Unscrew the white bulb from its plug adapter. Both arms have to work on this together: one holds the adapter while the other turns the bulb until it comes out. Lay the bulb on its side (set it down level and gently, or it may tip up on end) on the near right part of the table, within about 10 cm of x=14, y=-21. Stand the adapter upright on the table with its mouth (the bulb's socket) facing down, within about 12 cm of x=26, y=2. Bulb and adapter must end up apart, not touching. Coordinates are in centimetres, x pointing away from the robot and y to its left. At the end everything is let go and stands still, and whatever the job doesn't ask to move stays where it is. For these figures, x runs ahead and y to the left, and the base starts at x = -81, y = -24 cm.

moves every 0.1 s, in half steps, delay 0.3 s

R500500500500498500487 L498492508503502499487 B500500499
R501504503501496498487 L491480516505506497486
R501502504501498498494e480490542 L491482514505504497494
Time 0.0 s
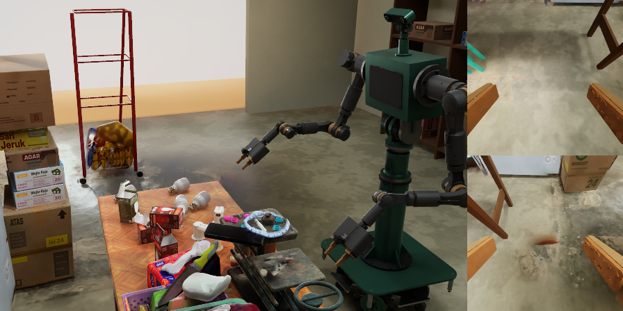C519 R505720831429566478469499595072e627685878 L586735638432570477469501595072e710688673 E500534

R499502504501498498500e475486553 L489480513504504499500
R499504508503494497500 L490478518505506497500
R500502506 L488476517505506497500
R499502502501496498500 L486476517507506498500
R501504503499494497500e468478561 L489476515505506497500
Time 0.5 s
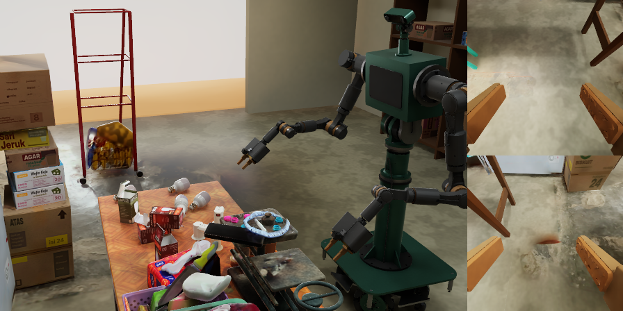C519 R505720830430567475466500594060e624683885 L585732642434573483472497596060e709687670 E500534

R501502504499494497500e463472570 L489476515504504499500
R501504511503494497500 L491480516504504499500
R502506507 L491478516505506497500
R503506503501496496500 L488476517507506498500
R503508503501494496500e470472549 L486476517507504498500
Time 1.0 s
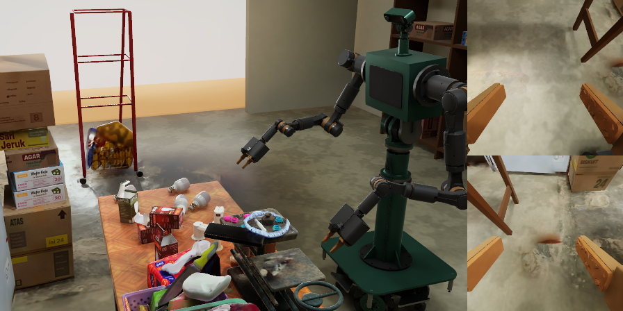C519 R505720831432568471462500592060e619680893 L583727646436576491476492597060e705687666 E500534

R502506507501496496500e466468554 L489478515505504497500
R503508511503496497500 L488476517505506497500
R502508507501496496500 L490476518505506497500
R504510506502496494500e479476533 L489476515505504497500
R504508508e478474537 L490482512504504499500
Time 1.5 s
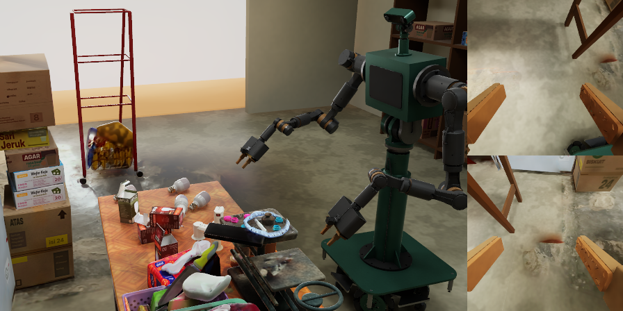C519 R505719830434569468457501590060e615676899 L582721652438579499481486597060e700686663 E500534

R504508514501496496500 L490480512504504499500
R505510510501496496500 L491480514505504497500
R505512512501498496500 L488476517507504498500
R506512508502496494500e480474529 L488476517507506498500
R505510510502496494500e474470534 L489476515505506497500
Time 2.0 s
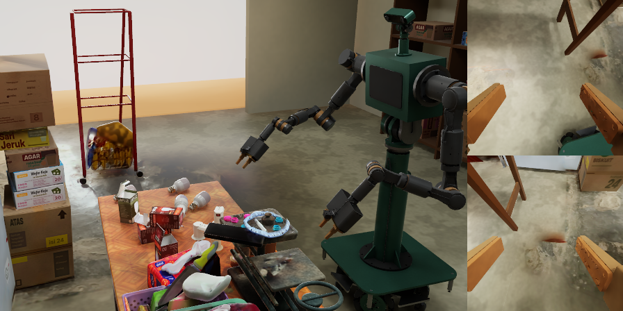C519 R505719829437570465453502588060e611672904 L580717656441581506484481597060e695684660 E500534

R504510514501496496500 L489478515505504497500
R506512513502496494500 L488476517507504498500
R506514513502498494500 L492482512
R505510512 L491482510503504499500
R510510509502498494500e479470527 L491480516505506497500
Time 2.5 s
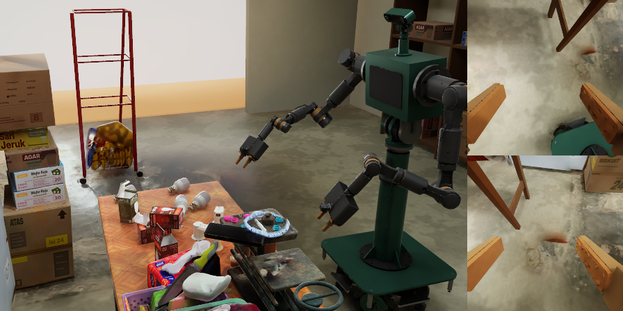C519 R505719829440570461449503586060e607669908 L578711661445582514489475596060e690682658 E500534

R510510507502496494500e473464531 L488476517507504498500
R509510511504496495500 L489478515507504498500
R510510509502498494500 L489478515505504497500
R510508509502498494500 L491478516505504497500
R512510510502498494500e482472524 L488476517507504498500
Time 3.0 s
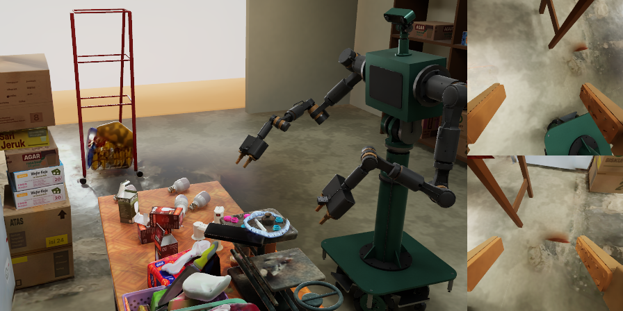C519 R506718828443571459445504584060e603665911 L577706666447582522492470595060e684681656 E500534

R509512511e482470524 L490482512505504497500
R511510512504498495500 L491482510504504499500
R515504505502496492500 L491480514505504497500
R516502503502498494500 L490478518505504497500
R516504503502498494500 L488476517507504498500
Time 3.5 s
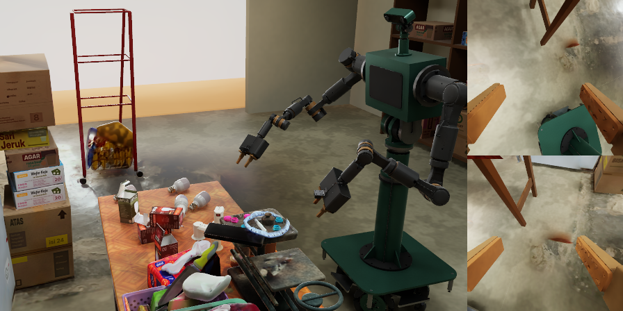C519 R507717826445571456442505581060e600661913 L575701671451582529496465593060e678678655 E500534

R518504502502498492500 L489478515508504496500
R518504504502498494500e484474516 L489478515505504497500
R516504501502498494500e482472517 L489478515505504497500
R513508511504500495500 L492484512
R530490486502494492500 L485458535513508494500
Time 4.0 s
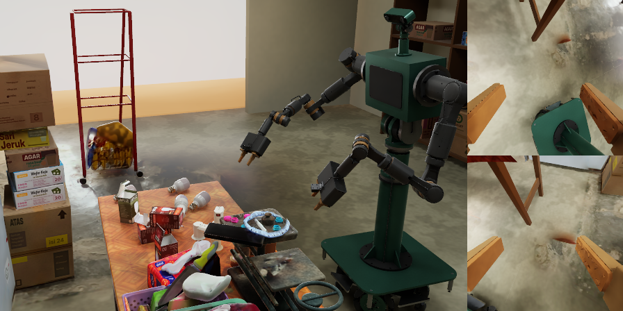C519 R510713821449572453438506578060e598658914 L574696676456582536499459591060e672675655 E500534

R548474461502488488500 L477434560523516488500
R552464456502486488500 L469420564525518489500
R553462454501484490500e463462497 L470420562525518489500
R551466453501484490500e460460494 L469420564525518489500
R549466457504486489500 L471420564523516486500
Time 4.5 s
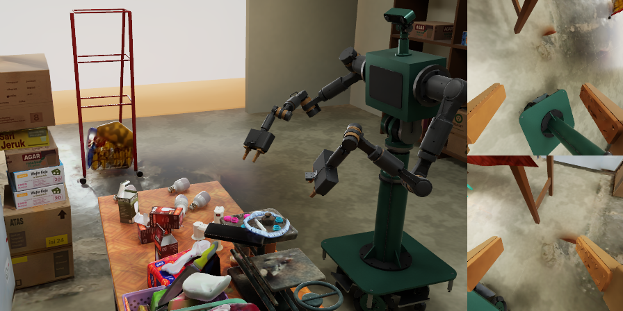C519 R517705812456574449431509572060e592654913 L571685687467579551504447585060e660669656 E500534

R550466455504486489500 L471420564523516486500
R551466453502486488500 L472420567525518489500
R551466453502486488500 L473422565523518488500
R551468453504486489500 L471422564523516486500
R546470456503488490500 L474424563523516486500
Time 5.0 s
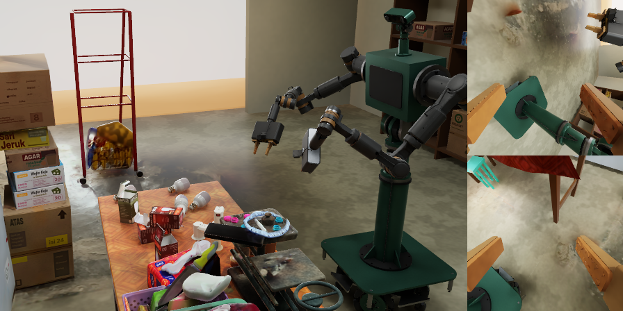C519 R530691795471575441420514558060e583647907 L565665705489567573509427568060e641652661 E500534

R545470458503488490500 L475426559523516488500
R533486477505492491500e489500467 L480446542515510492500
R518498491504496493500e498510479 L488466525508506496500
R511512504502500492500 L492484512
R501520515504504495500 L496494501
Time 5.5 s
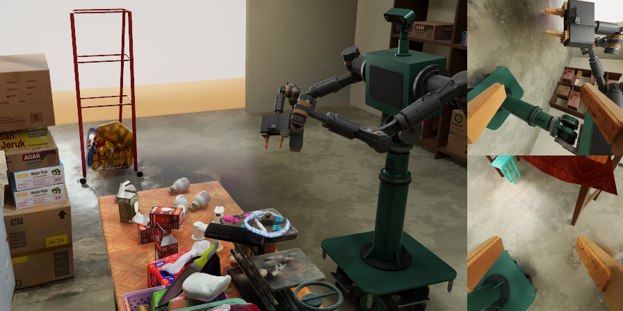C519 R543677779484576437412518544060e575643896 L559646722509549587508413549060e627632667 E500534

R501522517506506494500 L497498497
R501522517506504494500 L496500499
R501522517506504496500
R500522519506504496500
R500514513
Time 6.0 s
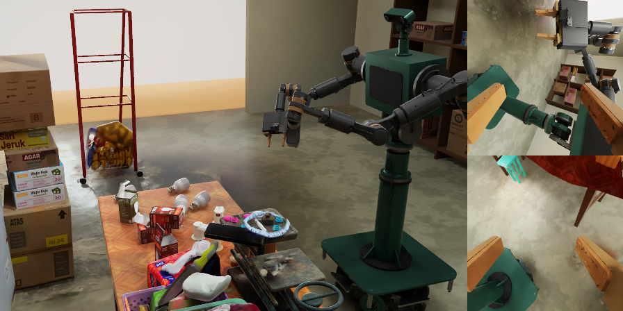C519 R545675776487576437411519542060e575644893 L558643724512547588508412546060e624627669 E500534

R500508506
R501504503
hold
hold
hold
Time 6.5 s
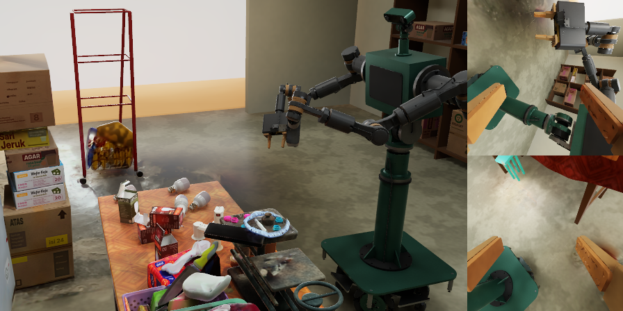C519 R545677777488577438412520543060e575644893 L558642724512547588508412546060e624627669 E500534

B505498503
B509496506
B514495509
B517493510
B518492511
B518492511
B518492511
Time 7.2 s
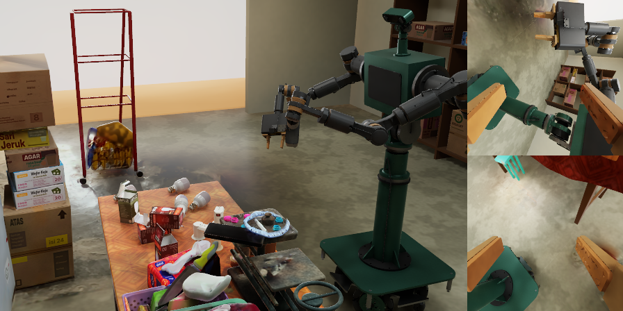C519 R543678777488578438412520542060e572644893 L557642723511547588508412546060e623627668 E500534

B518492511
B518492512
B518492512
B518492512
B518492511
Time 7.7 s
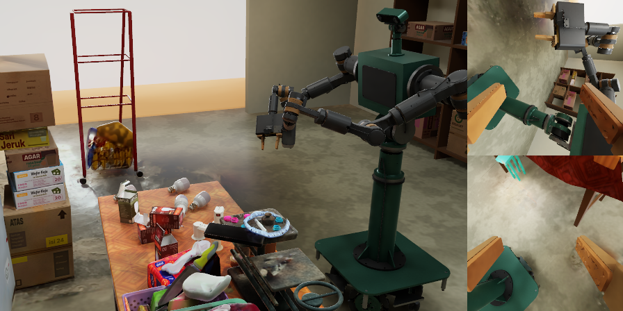C519 R537678773490578438411520540060e563644890 L552642720509547588507412546060e620627667 E500534

B518492511
B518492511
B518492511
B518492512
B518492511
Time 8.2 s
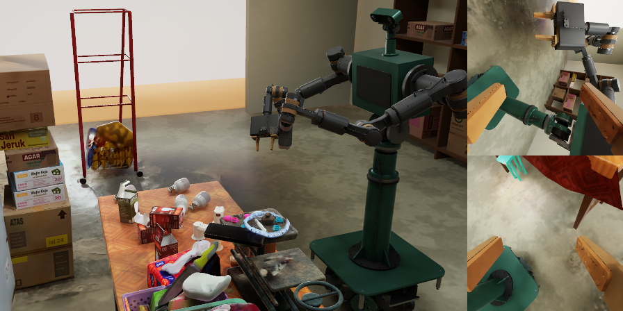C519 R531678770492578438410520538060e554644887 L547642717506547588505412546060e617627666 E500534

B518492511
B518492511
B518492511
B519492511
B519492511
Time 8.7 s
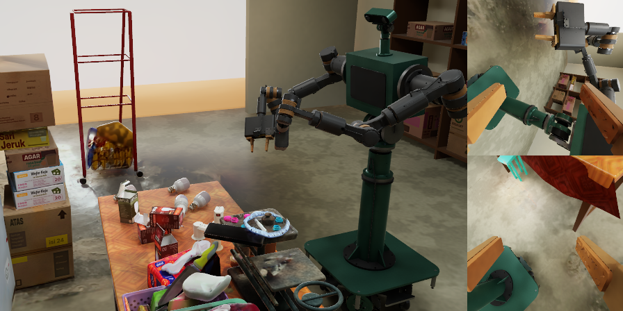C519 R525678766493578437409520535060e545644884 L543642714504547588504412546060e614627665 E500534

B518492512
B518492512
B518492512
B518492512
B518492511
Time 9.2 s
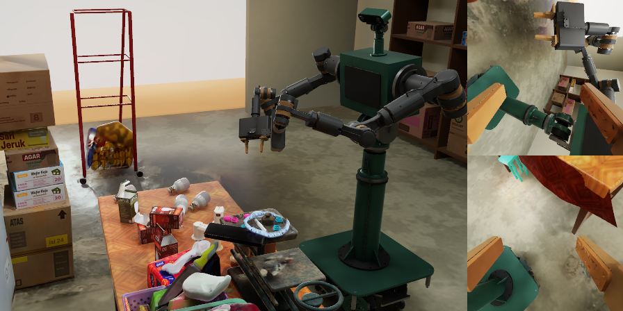C519 R519678762495578437408520533060e536644880 L539642710501547588503412547060e611627663 E500534

B518492511
B518492511
B518492511
B518492511
B518492511
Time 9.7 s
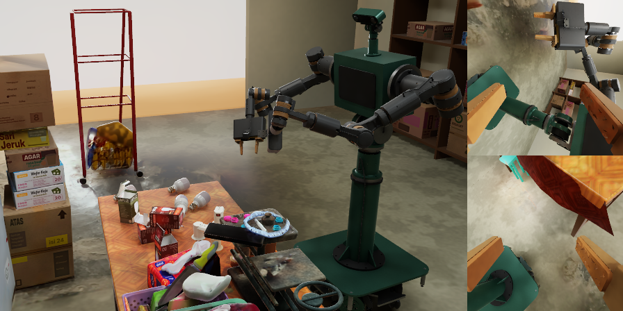C519 R514678758497578437407520530060e527644877 L534642707499547588501412547060e608627662 E500534

B518492511
B518492511
B518492511
B518492512
B518492512
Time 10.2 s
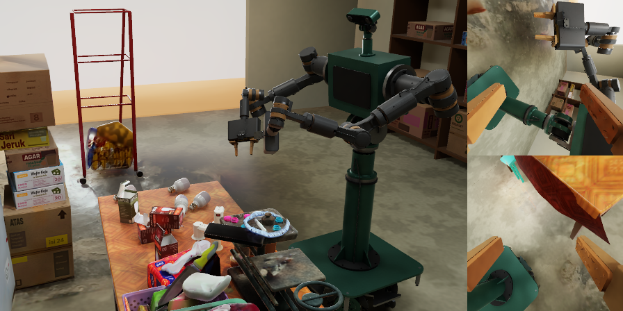C519 R508678753499578437406520527060e518644873 L530642703496547588500412547060e605627660 E500534

B518492511
B518491511
B518491511
B518491512
B518492512
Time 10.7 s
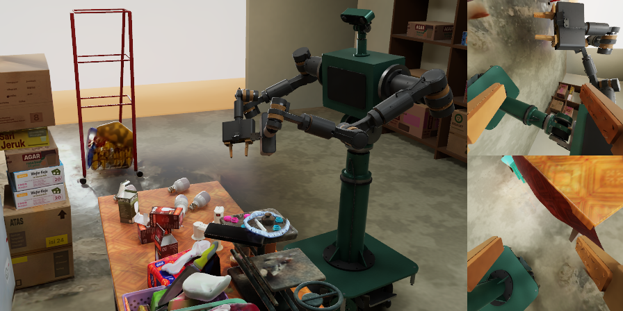C519 R503678749500578437405520525060e509644868 L526642699494547588499412547060e602627658 E500534

B518492511
B518492511
B518492511
B518492511
B518492512
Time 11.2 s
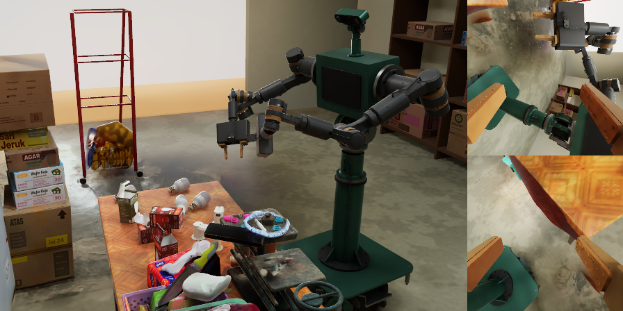C519 R497678744502578437405520522060e500644864 L522642695491547588498412547060e599627656 E500534

B518492512
B518492511
B518492511
B518492511
B518492511
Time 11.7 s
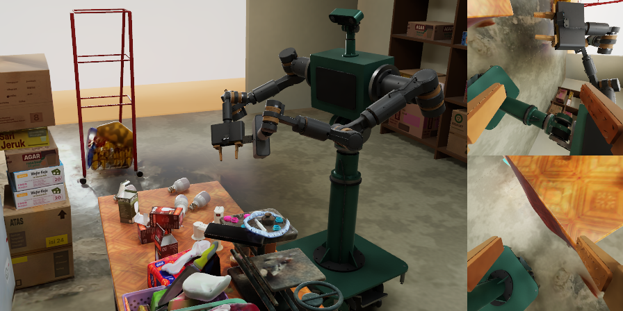C519 R492678739504578437404520519060e492644859 L518642691489547588496412546060e596627654 E500534

B518492511
B518491512
B518491512
B518491512
B518492511
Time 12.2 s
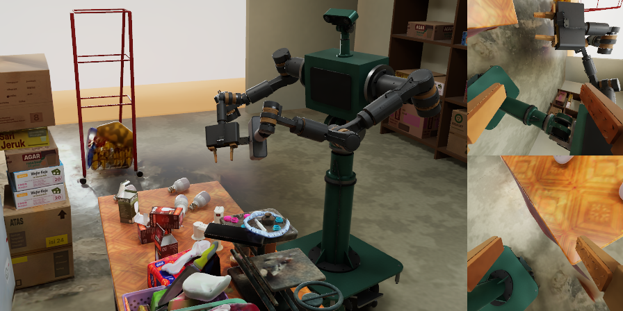C519 R487678735505578437404520517060e483644854 L515642687487547587495412546060e594627652 E500534

B518492511
B518492511
B518492511
B517492512
B517492512
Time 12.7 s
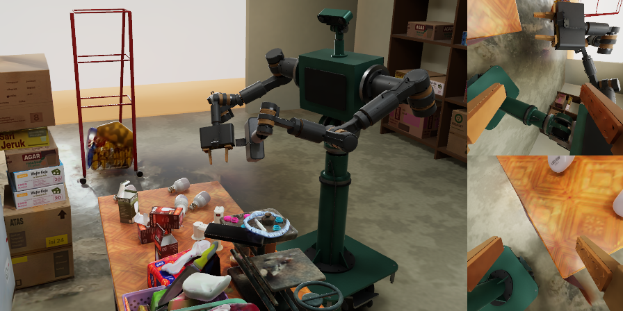C519 R482678730507578437403520514060e475644849 L511642683484547587494412546060e591627650 E500534

B517492512
B518492511
B518491511
B518491511
B518491511
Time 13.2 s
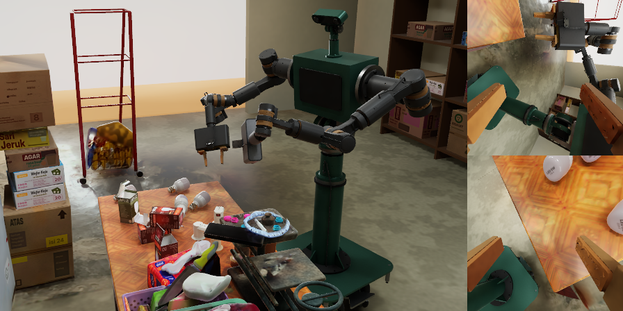C519 R478678724509578438403520511060e467644844 L508642678482547587492412546060e589627648 E500534

B518492511
B518492511
B518492512
B518492512
B518492512
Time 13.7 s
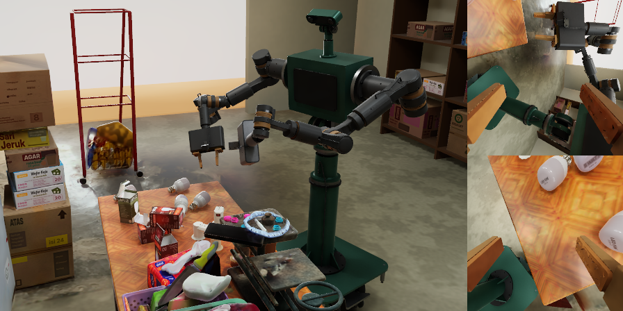C519 R473678719511578438402520509060e459644838 L504642674479547586491412546060e586627646 E500534

B518492511
B518492511
B518492511
B518492511
B518492511
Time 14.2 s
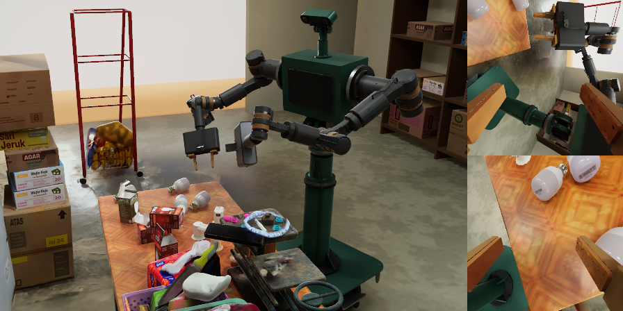C519 R468678714512578438402520506060e451644832 L501642669477547585490412545060e583627644 E500534

B518492511
B518492511
B518492512
B518493512
B518493511
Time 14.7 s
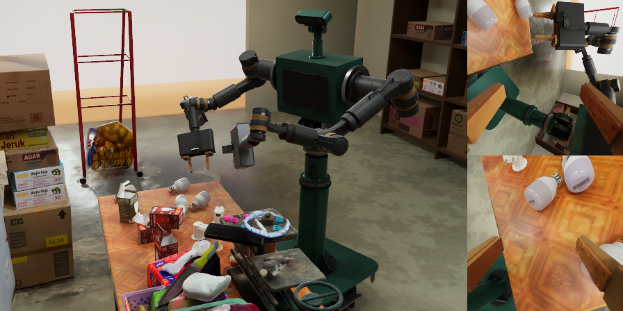C519 R464678708514578439402520503060e444644826 L498642665475547585489412545060e581627642 E500534

B518493511
B518493511
B518493511
B518493512
B518493512
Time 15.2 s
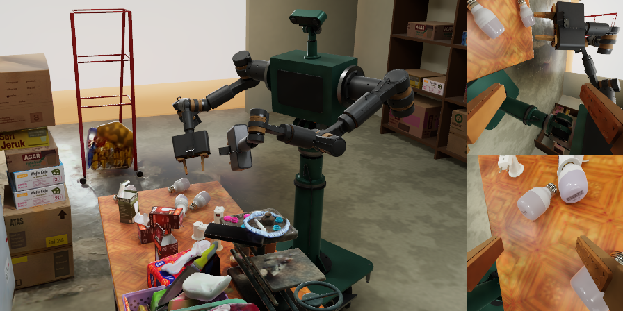C519 R460678703516578439402520501060e436644820 L495642660472547584487412545060e578627639 E500534

B518493512
B519494511
B519494511
B519494511
B519493511
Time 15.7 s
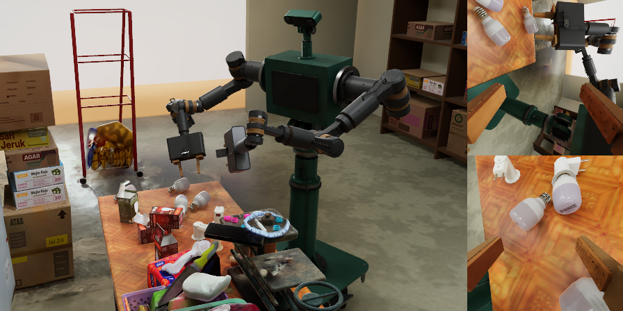C519 R456678697518578440402520498060e429644814 L492642656470547583486412544060e576627637 E500534

B518493511
B518493511
B518493511
B514495508
B509497505
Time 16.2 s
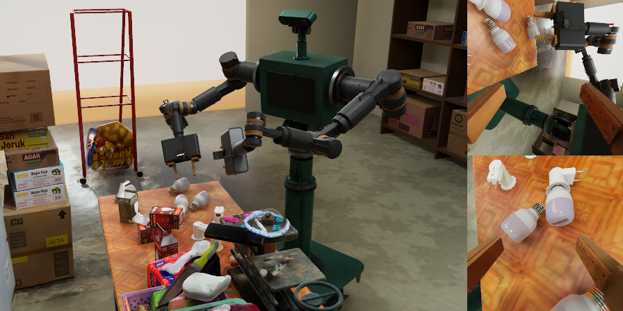C519 R452678691519578440402520495060e422644807 L489642651468547582485412544060e574627634 E500534

B505499503
hold
hold
hold
hold
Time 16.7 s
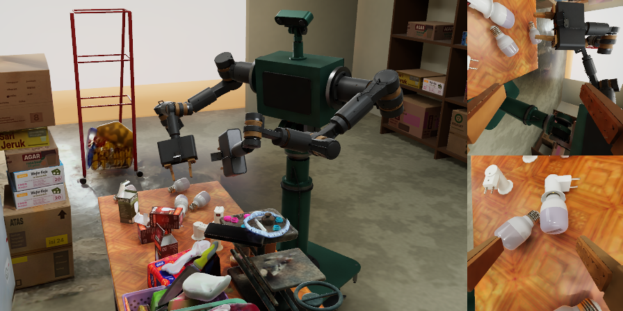C519 R450678688520578440402520493060e418644803 L488642648466547582484412544060e573627633 E500534

R497504497499502499500 L501500499503498494500
R497508494 L500500500505494490500
R498516491499500496500 L500500500505490485500
R499520487496502493500 L501502499508488479500
R498516491 L500502500506492483500
R498516491499500496500 L500500500506494486500
R498516489500500494500 L500500500506490483500
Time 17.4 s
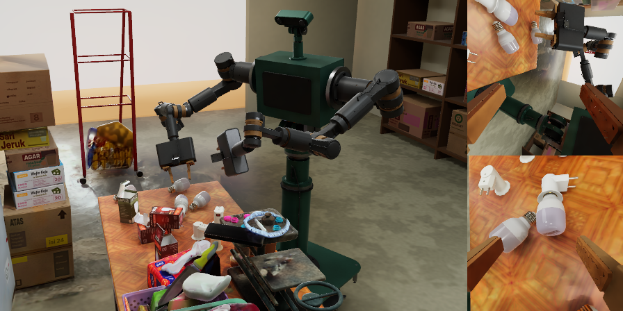C519 R448680686521577439403522495060e418645803 L487642647466547581473412539060e573626633 E500534

R499516490499502496500 L499498499505490485500
R499510493e508512500 L500500500505494490500
R497512494500500497500 L501500499505494490500
R500512492499502496500 L500500500505494487500
R499510493 L500500500505494487500
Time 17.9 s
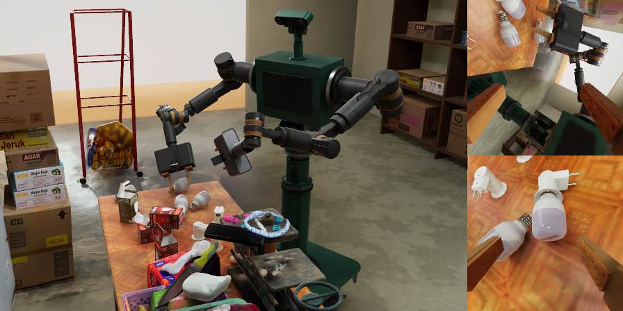C519 R448684683524575438404526495060e420647803 L487642647466547581457415531060e572626633 E500534

R500510494499500496500 L500500500505494490500
R499508493 L500500500503496492500
R497506497 L500500500502496493500
R499506496499500499500 L500500500502496493500
R499506496e493492501 L500500500503496494500
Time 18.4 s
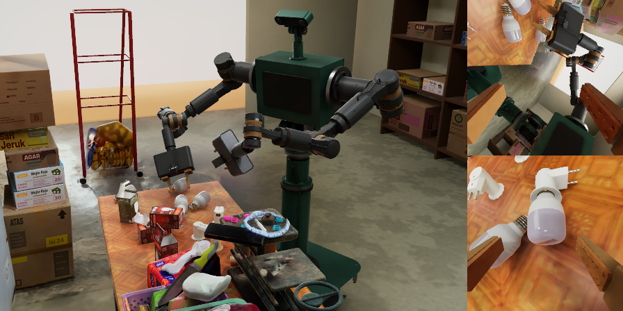C519 R448687682525574437404529496060e421649803 L488643647466547582447419525060e572626633 E500534

R499506496500502497500e493488501 L500500500503496494500
R497506497 L500500500502498493500
R500506497 L500500500503498494500
R500506497499500499500 L500500500503496494500
R500504497 L500500500502496496500
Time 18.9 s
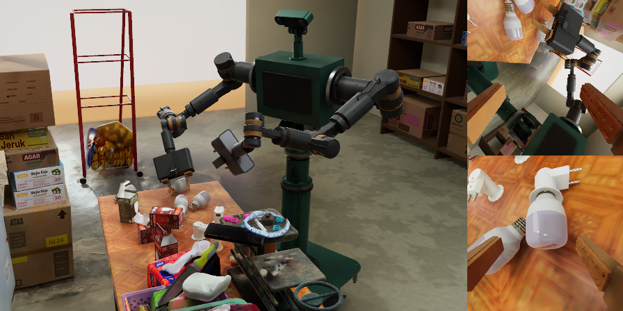C519 R448689680527573437405532496060e421648802 L487642647466547581441422521060e572626633 E500534

R497504497 L500500500502498496500e506498492
R499506496499500499500 L500500500502498493500e505494490
R500504497 L501502499500498494500
R500504497e493490501 L501500499502498496500
R500504497499500499500e492488500 L501500499502496496500
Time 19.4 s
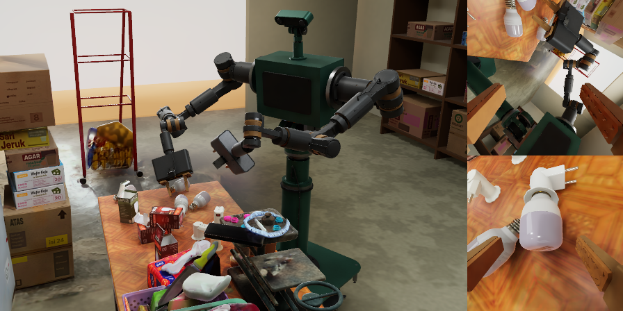C519 R447690679527572436405532497060e421648802 L488642647467547582437424517060e572625633 E500534

R499506499 L500500500502496496500
R497504497 L500502500503498494500
hold
hold
hold
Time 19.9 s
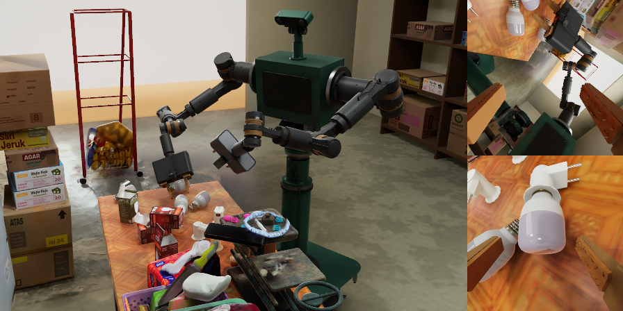C519 R447691679528571435406534496060e420648802 L488642647466547582433427515060e573625632 E500534

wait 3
R502506496
R503510492
R505510493
R505508493
R503508492
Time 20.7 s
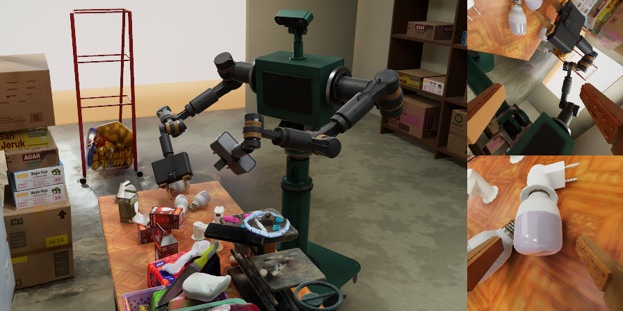C519 R447692678528571435406534497060e421648802 L488643647467547582432428514060e573625632 E500534

R503506494
R503506494
R503506494
R502506496e494490497
R502506496e493488495
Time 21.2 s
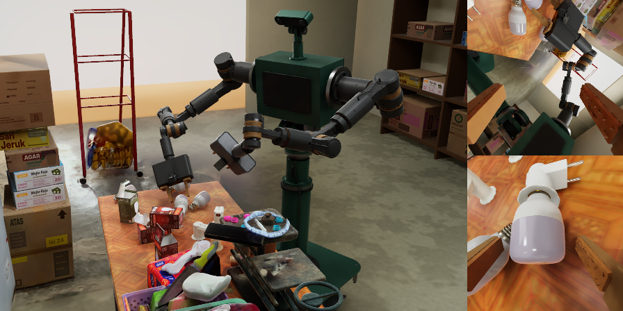C519 R448694676528571435406533496060e422648800 L488643647467547582432428514060e573625632 E500534

R502504496
R502504496
R502504496
R502504496
R502504496
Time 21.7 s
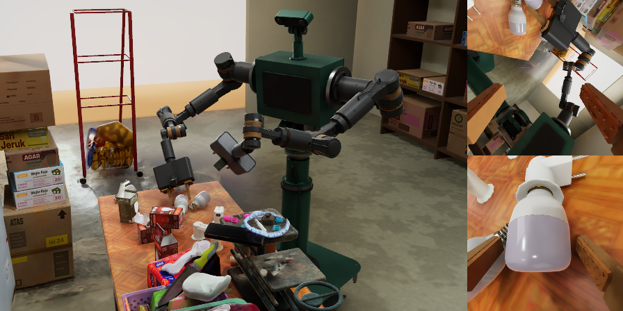C519 R449696675528571435406534496060e421647799 L488643647467547582432428514060e573625632 E500534

R502506496
R502506496
R502504496
R503502497
hold
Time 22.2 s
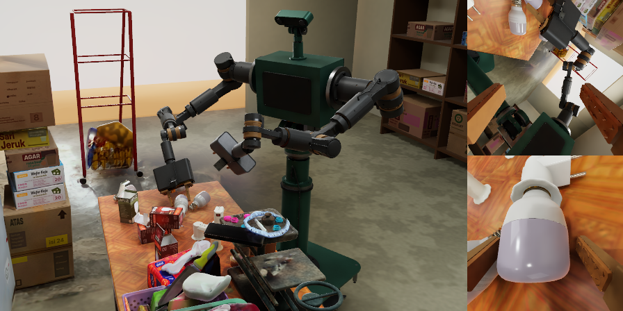C519 R449697674528571435406534497060e422648798 L488643647467547582432428514060e573625632 E500534

hold
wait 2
R500500500501502499479
R500500500501502499479
R500500500500500500488
R500500500500500500489
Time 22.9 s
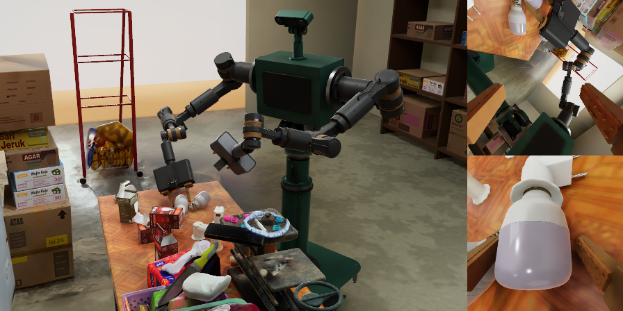C519 R449697673528571435406534497055e422648797 L488643647467547582432428514060e573625632 E500534

R500500500500500500489
R500500500500500500490
R500488500
R497474500
R497448500
R499426499497500497490
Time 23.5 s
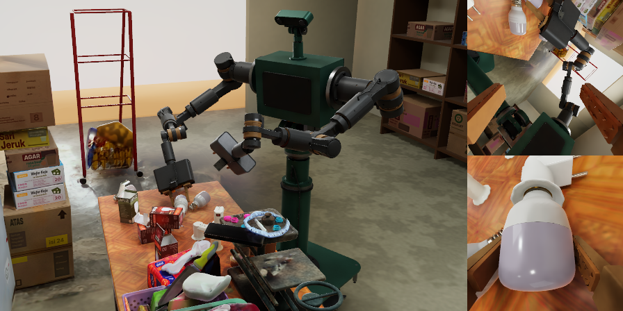C519 R449697673528571435406534497050e422647797 L488643647467547582432428514060e573625632 E500534

R517422495494500487490
R536428495491500481490
R553436496488502475490e517528506
R563440495487502468490e526544508
R570442494486500464490
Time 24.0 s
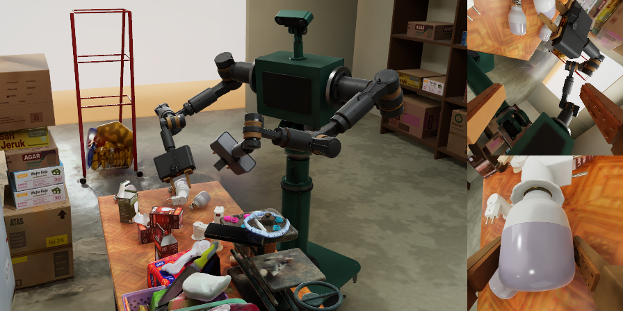C519 R452681672533567434408540495050e420644797 L488643647467547582432428514060e573625632 E500534

R568444495485500465490
R568444495486502467490
R568444495486502467490
R565446495487500468490
R563448495487500468490
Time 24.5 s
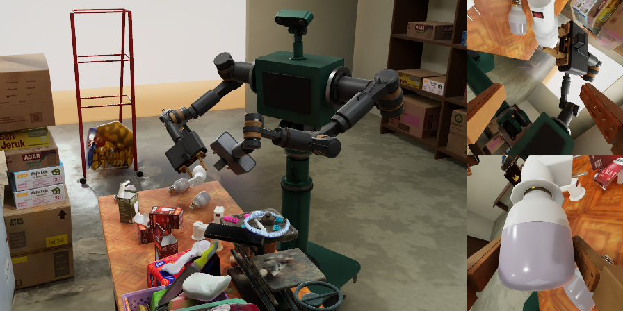C519 R469665671549546426424565490050e425652799 L488643647467547582432428514059e573625632 E500534

R545462497490500477490
R528478499495500486490
R513490499
hold
hold
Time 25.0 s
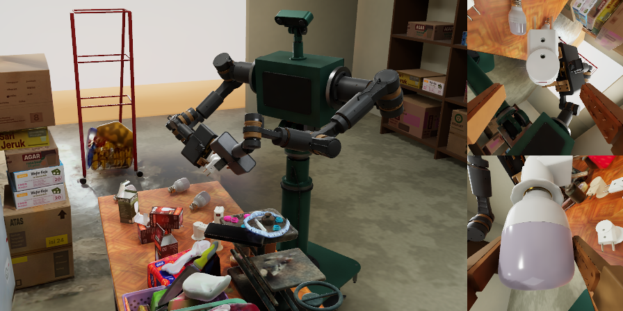C519 R484652670558524422444581483050e432660799 L488643647467547582432428514059e573625632 E500534

hold
L497502506
L495504512499498499500
L493506517
L493510517499498499500
L494508514
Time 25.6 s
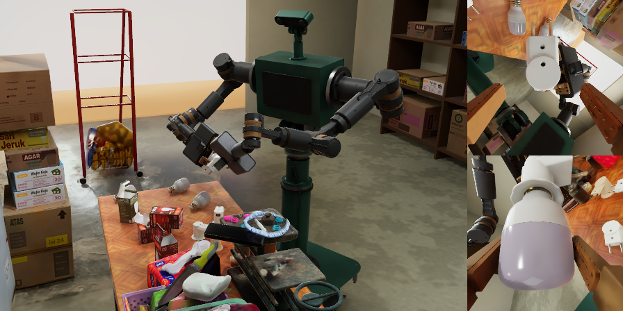C519 R485651670558522422445582482050e432660799 L487643647467547582432428514059e573625632 E500534

L495508512499500499500
L497506511
L498504510
L497504508
L497506508
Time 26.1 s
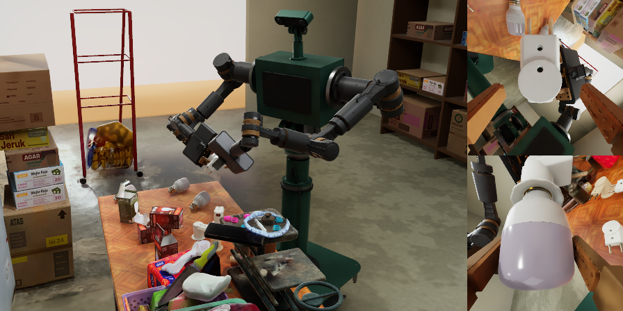C519 R485651670558522422445582482050e432660799 L486644651466549580431429514059e572629635 E500534

L497506508
L497504508
L498504507
L497504506
L497504506
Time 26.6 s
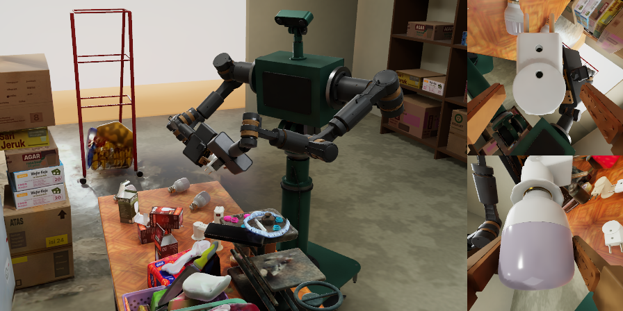C519 R485651670558522422445582482050e432660799 L485646653466549580431429514059e572630636 E500534

L497502506
L498502504
L500502506
L498504504
L497504506
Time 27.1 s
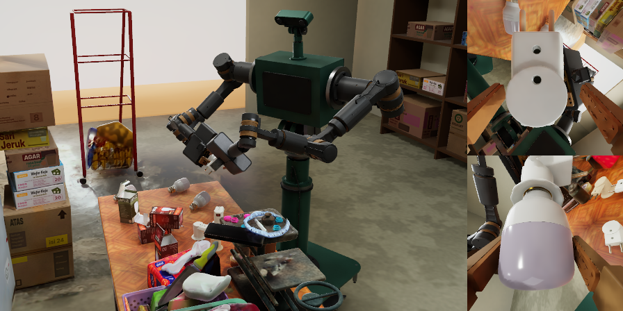C519 R485651670558522422445582482050e432660799 L484646655466549580431429514059e571631637 E500534

L497502506
L498502504
L498504504
L498504504
L500500503499498499462
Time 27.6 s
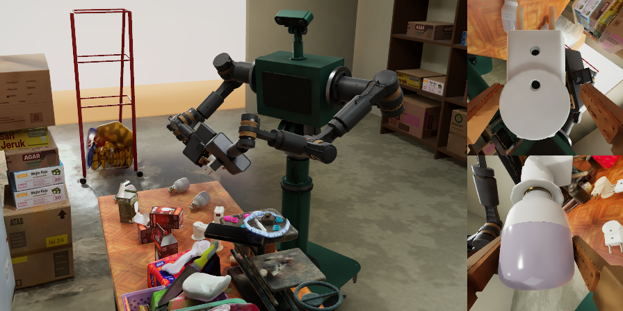C519 R485651670558522422445582482050e432660799 L484647656466549580431429514059e571632638 E500534

L500500503499498499462
L500502503500500500472
L500500500500500500483
L500500500500500500488
L500500500501500501488
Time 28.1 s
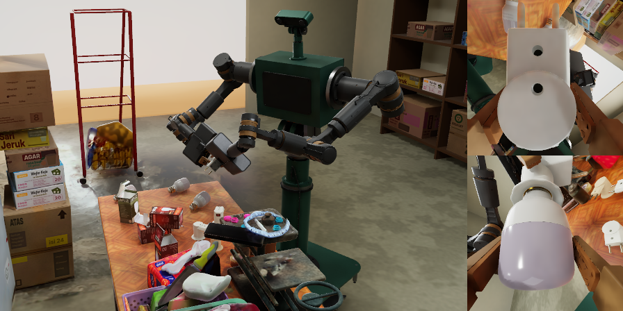C519 R485651670558522422445582482050e432660799 L484648656466550580430430514036e571633638 E500534

L500500500500500503488
hold
hold
hold
hold
R500500500500502508490
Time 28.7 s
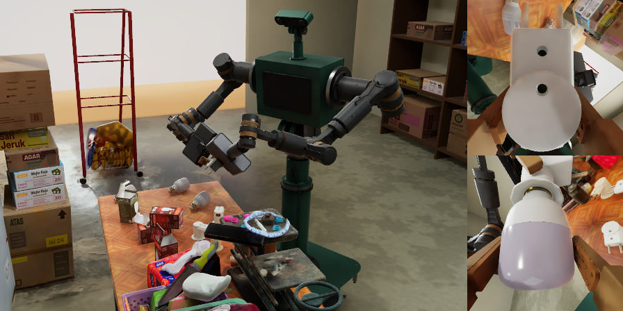C519 R485651670558522422445582482050e432660799 L484648656465550580430430513034e571634638 E500534

R499500501499504517490
R499502501499506528490
R500502500498508537490
R503500500498506537490
R503498500498506537490
R500498500498508537490
R501498501498508537490
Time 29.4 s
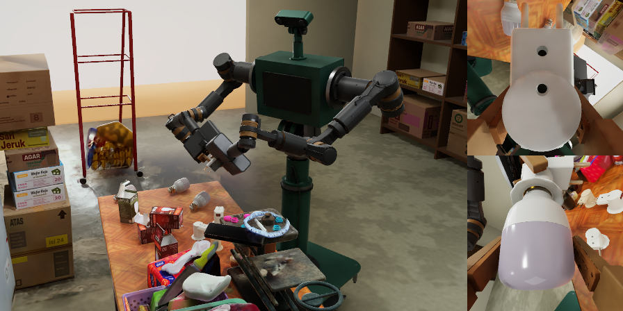C519 R485651670547533418427567485050e432659797 L483648656465549580431429514034e571634638 E500534

R503500500498506537490e521508473
R503498500498506534490e526508472
R503498500498508534490
R503500500498508537490
R503500500498506537490
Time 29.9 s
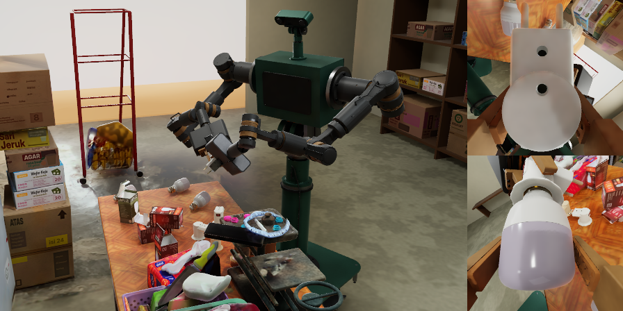C519 R484651670526546415407536491050e434658790 L483648657465549580431429513034e571634639 E500534

R503498500498506537490
R503500500500508535490e533508468
R503500500500508535490e540512469
R504500502500508535490
R504500502498506537490
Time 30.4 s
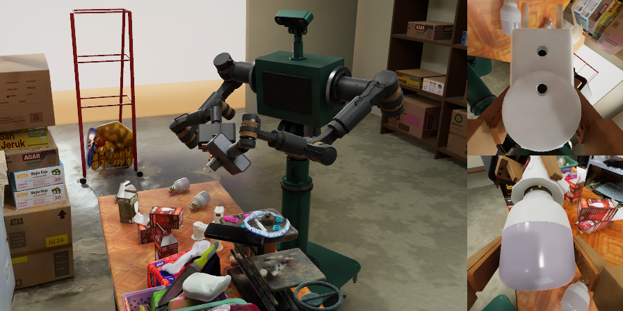C519 R483651670501549413400501499050e439657783 L483648657465549580431429513034e571634638 E500534

R503502503500504533490
R501502507499506528490e527512489
R501500507497506524490e532518493
R504504507500504521490
R501502504500504527490
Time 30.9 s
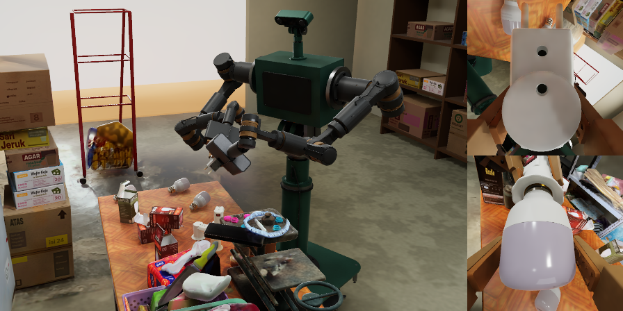C519 R483651671479545413405468507050e445657775 L483648657465549580431429513034e571634639 E500534

R501502504500504524490
R501502504499502511490e516510499
Re512512505
hold
hold
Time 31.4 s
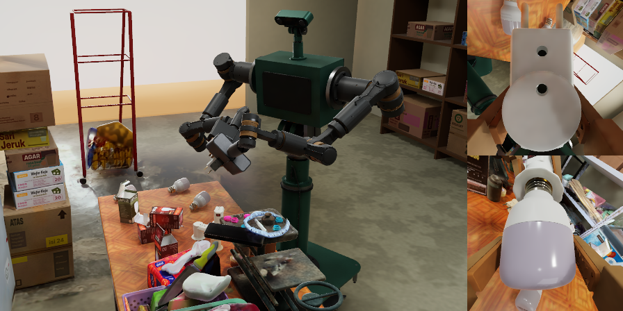C519 R483652672466538414415449511050e450659773 L484648657465549580431429514034e571634638 E500534

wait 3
R500500503 L500498497
R500500506 L499498493
R499504511 L499498487
R499504517 L501496480
R498504518 L497502481493504501490
R498508521501502499490e509518516 L492510485487506504490
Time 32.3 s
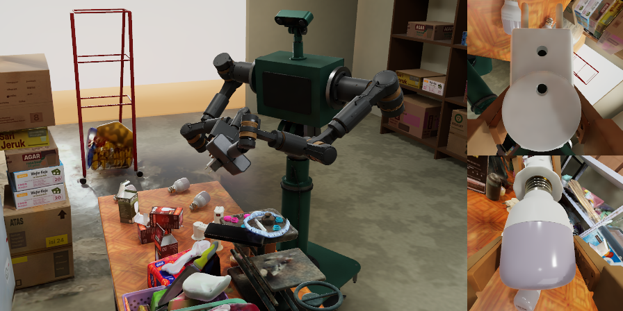C519 R483652673465538414415449512050e451660774 L484648656466549580430429514034e571633638 E500534

R495512521503506494490e515520516 L488516492484508503490
R493514519502508490490 L486522496483510505490
R492514518502508490490 L485520498481510506490
R494510511503504494490 L490512498487504504490
R494510511502506493490 L492512500488504505490
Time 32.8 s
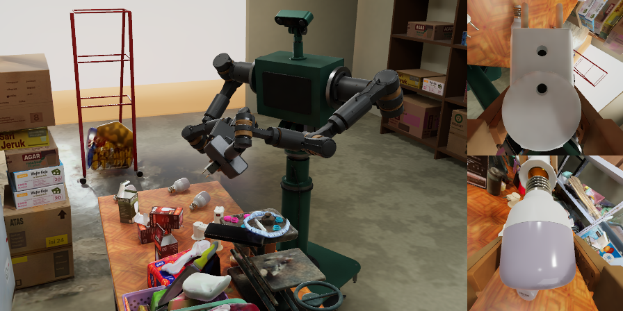C519 R483654678465540415414450513050e452664778 L482651652468556576433429524034e570626636 E500534

R489516518502510490490 L487520498484508506490
R491518519503510489490 L486522499483510505490
R492514515502508490490 L489516499487506504490
R491514514502508490490 L489514499486506505490
R489518518503510489490 L487520498481508506490
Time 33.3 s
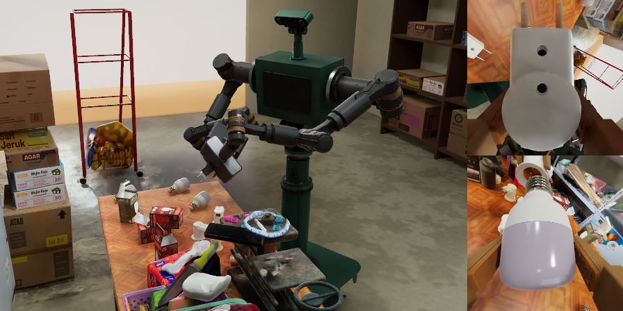C519 R480658682462545419412457518050e454666780 L478656651470565570439431538034e567623637 E500534

R489518518503512489490 L486520499481510506490
R492514515503508492490 L490518501487508504490
R492514515502508490490 L490516501487506504490
R489516518503510489490 L487520498484508506490
R489518518503510489490 L487522498483508508490
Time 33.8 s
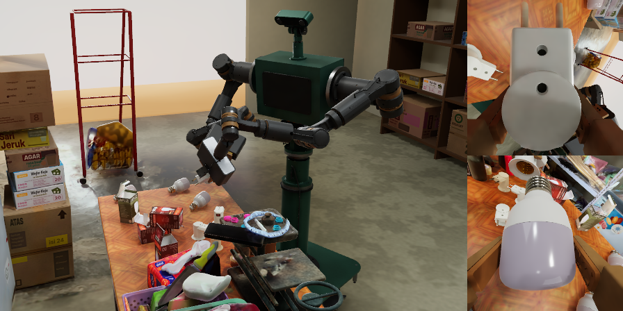C519 R477662687459551424410465525050e457669782 L475661651471574561446435553034e565621639 E500534

R491514514500508492490 L489516499486506505490
R492514515503508492490 L489518499487508504490e489500515
R489516518503510489490 L487520498483508505490
R488518519502512487490 L486520502483508505490
R491514517503510492490 L489516499487508504490
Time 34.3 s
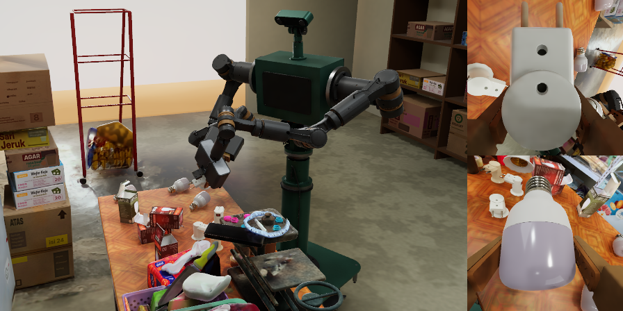C519 R475666691458556429409472531050e459672785 L472666650471580552453441566034e564621641 E500534

R492514515503508492490 L490516498486508505490
R491516517503510489490 L487520498483508508490
R489518518503510489490 L486522499484508506490
R492514515500508492490 L490518501487506504490
R491514517502508490490 L490516501486506505490
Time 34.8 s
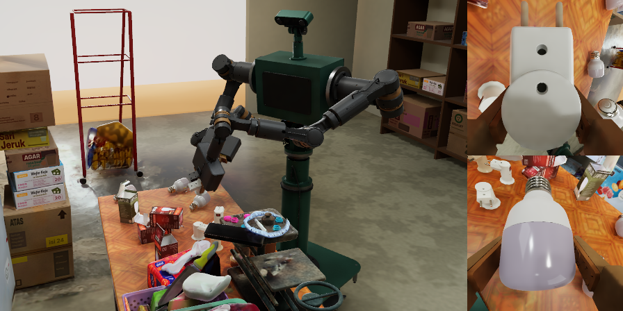C519 R472671695458563435410480539050e461674788 L468671649470586541461450577034e562622644 E500534

R489516518503510489490 L487522498483508505490
R489518518503512489490 L486524499483510505490e493514519
R492514515503508492490 L490516501487508504490
R491514514503508492490 L489516502488506505490
R491518517502510490490e516512515 L487522498483508508490
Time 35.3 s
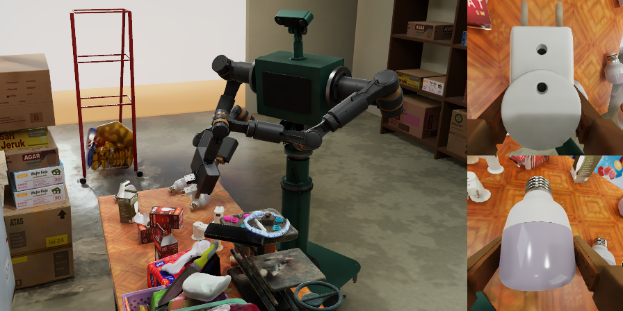C519 R469675700459568440412488547050e464676790 L464676649468590529470461587034e562625646 E500534

R489518518502510490490e518512516 L489524499481508506490
R492516515502508490490 L490518501487506504490
R494518511502508493490 L489516499487508504490
R494524508502506493490 L487520498483508505490
R495526510502506493490 L489522499483508505490
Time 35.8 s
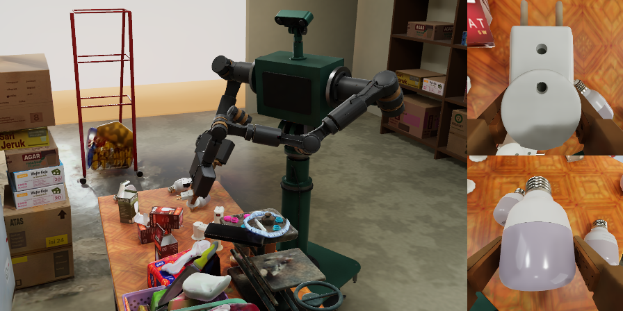C519 R467680704460574445416494554050e466678794 L461682648464592518478473594034e562630650 E500534

R495522510502506496490 L492520500487508504490
R498522504 L494520500490506504490
R499524501500502497490 L494522500490504504490
R499524501 L496522501491504502490e502520514
R499522501 L497520500491504502490
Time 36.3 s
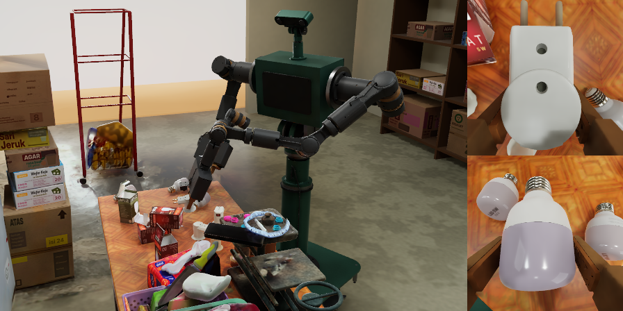C519 R466685706462577449418498558050e468680797 L458686648461592508485485598034e562633651 E500534

R500520503501502499490 L497518503491504502490
R500514503 L497514500494502503490
R500512500 L500514500496502501490
R499512501 L501514499
R499510501 L500512500499502501490
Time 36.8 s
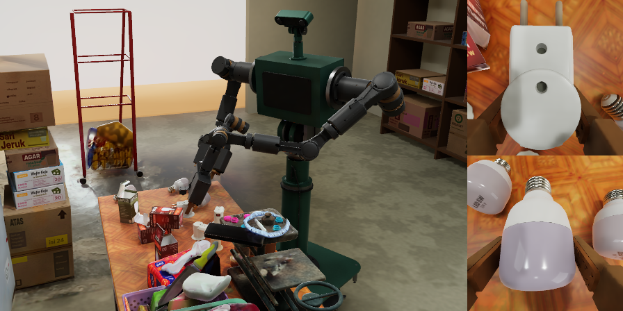C519 R466691706462578450419499559050e468681801 L457692648459591502489493599034e563637654 E500534

R499510501 L500510500
R501510501501502499490 L503514500497502500490
R501508501 L500510500
R500506500 L500510500497500500490
R499506501 L500508500
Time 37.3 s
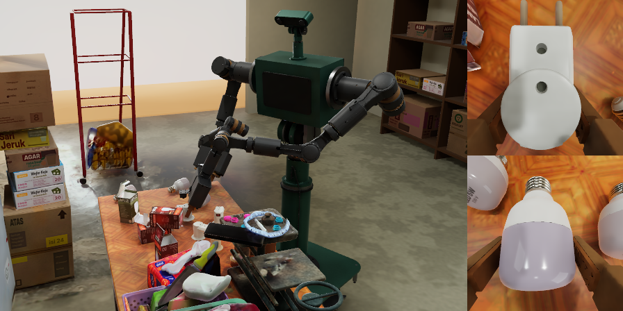C519 R465694706462578450420499559050e468681802 L457695648458591500491496599034e564639654 E500534

R499506501 L500508500
R500504500 L501506499499502501490
R500506500 L500504500
R500506500 L500506500
R499504501 L500506500497500500490
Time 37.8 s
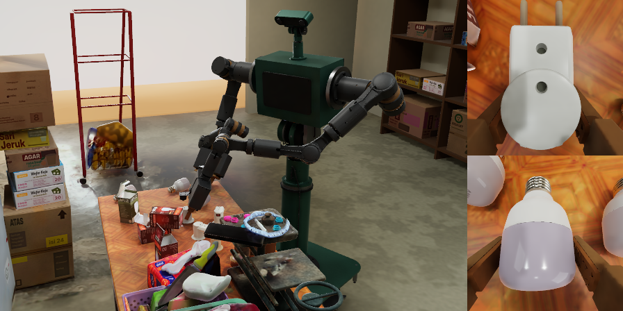C519 R465696706462578450420499560050e469681803 L456697648457590499492498600034e564640654 E500534

R499504501 L500506500
R499504501 L500506500
R501504501 L500506500
R501504501 L500506500
R499504501 L501506499499500501490
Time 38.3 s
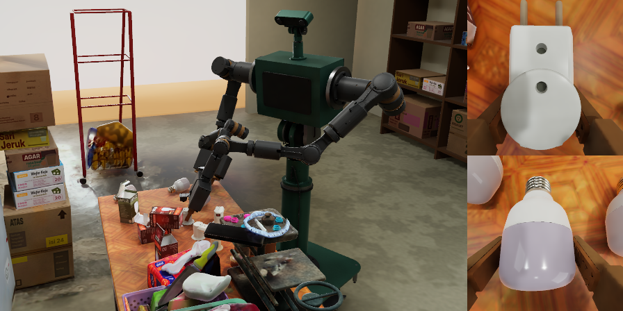C519 R465697706462578450420499560050e469681803 L456698647457590498493499600034e565641655 E500534

R499504501 L501506499
L500504500
hold
hold
L503504500
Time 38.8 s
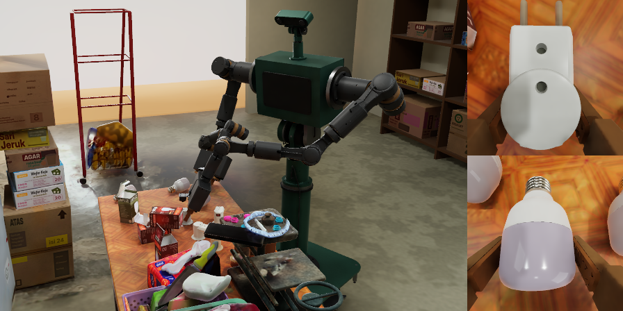C519 R465698706462578450420499560050e468682804 L455699648455589497493500600034e565642655 E500534

L503504500
hold
hold
R500502500499502499514 L501502499500502500519
R500502500499502499513 L501502499500502500519
R500500500500500500507 L501502499499500499512
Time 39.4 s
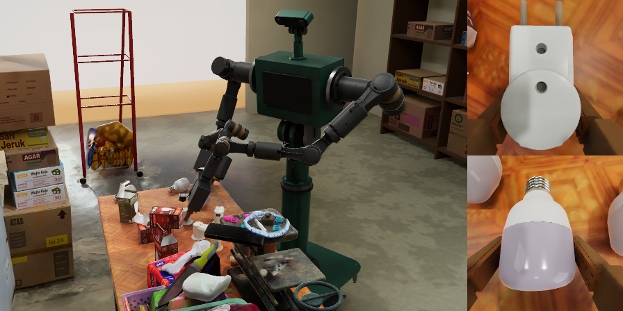C519 R465698706462578450420499560050e468682804 L455699648455589497492500600034e565642655 E500534

hold
hold
hold
hold
R500492500 L503492500
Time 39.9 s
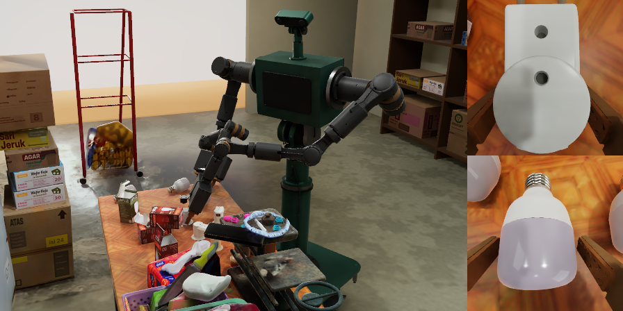C519 R466698706462578450420500560062e469682804 L456700647456590497493500600052e565642655 E500534

R500484500 L507484502
R503464500 L513468502
R501446499 L517454501
R504436502 L521444500
R510432508 L525440501
R514428512 L527436503
R516426515 L528432501
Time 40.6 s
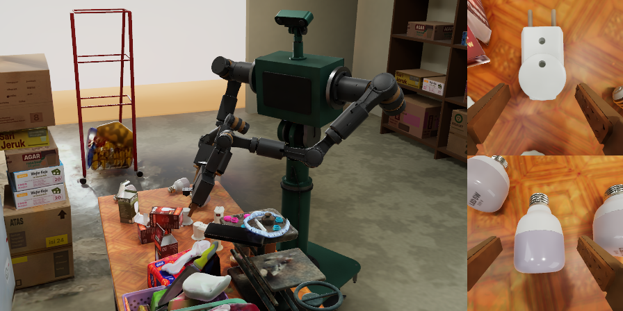C519 R466690707462578451420499560062e469680799 L460691648457590497493500600052e567643653 E500534

R512446511 L520450501
R508466503 L511470501
R504486502 L506486500
hold
hold
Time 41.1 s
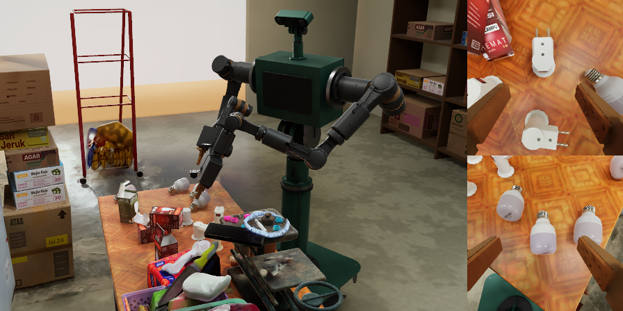C519 R469673710462578450420499560062e471677788 L466676649456590497494501600052e569643649 E500534

hold
hold
hold
hold
hold
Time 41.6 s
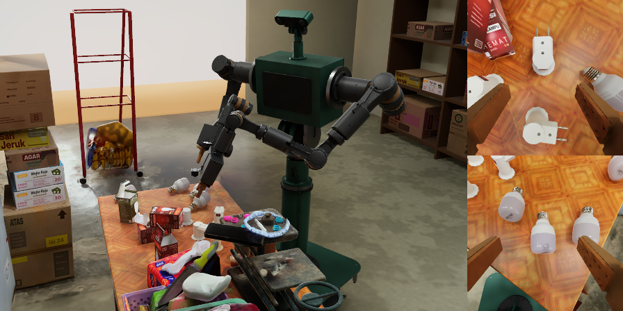C519 R469672711462578450420500560062e471677787 L467675649456590497494501600052e569642648 E500534

hold
hold
hold
hold
hold
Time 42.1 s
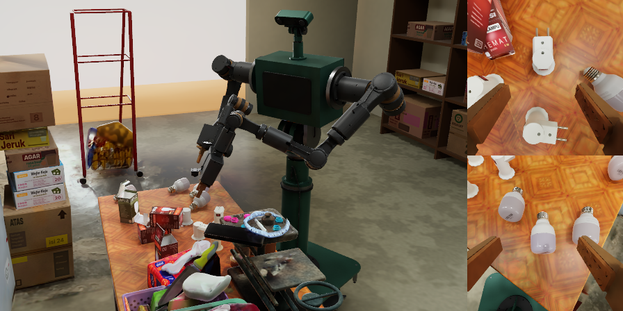C519 R469672711462578450420500560062e471677787 L467675649456590497494501600052e569642648 E500534

hold
hold
hold
hold
hold
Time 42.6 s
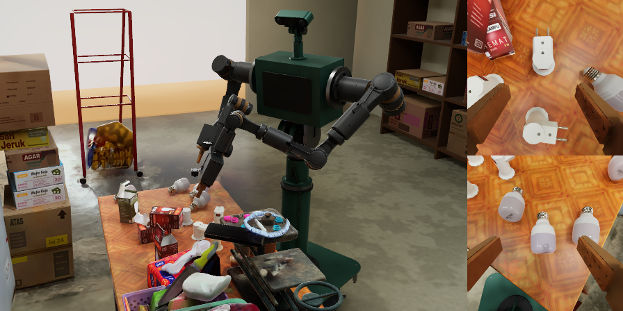C519 R469672711462578450420500560062e471677787 L467675649456590497494501600052e569642648 E500534

done
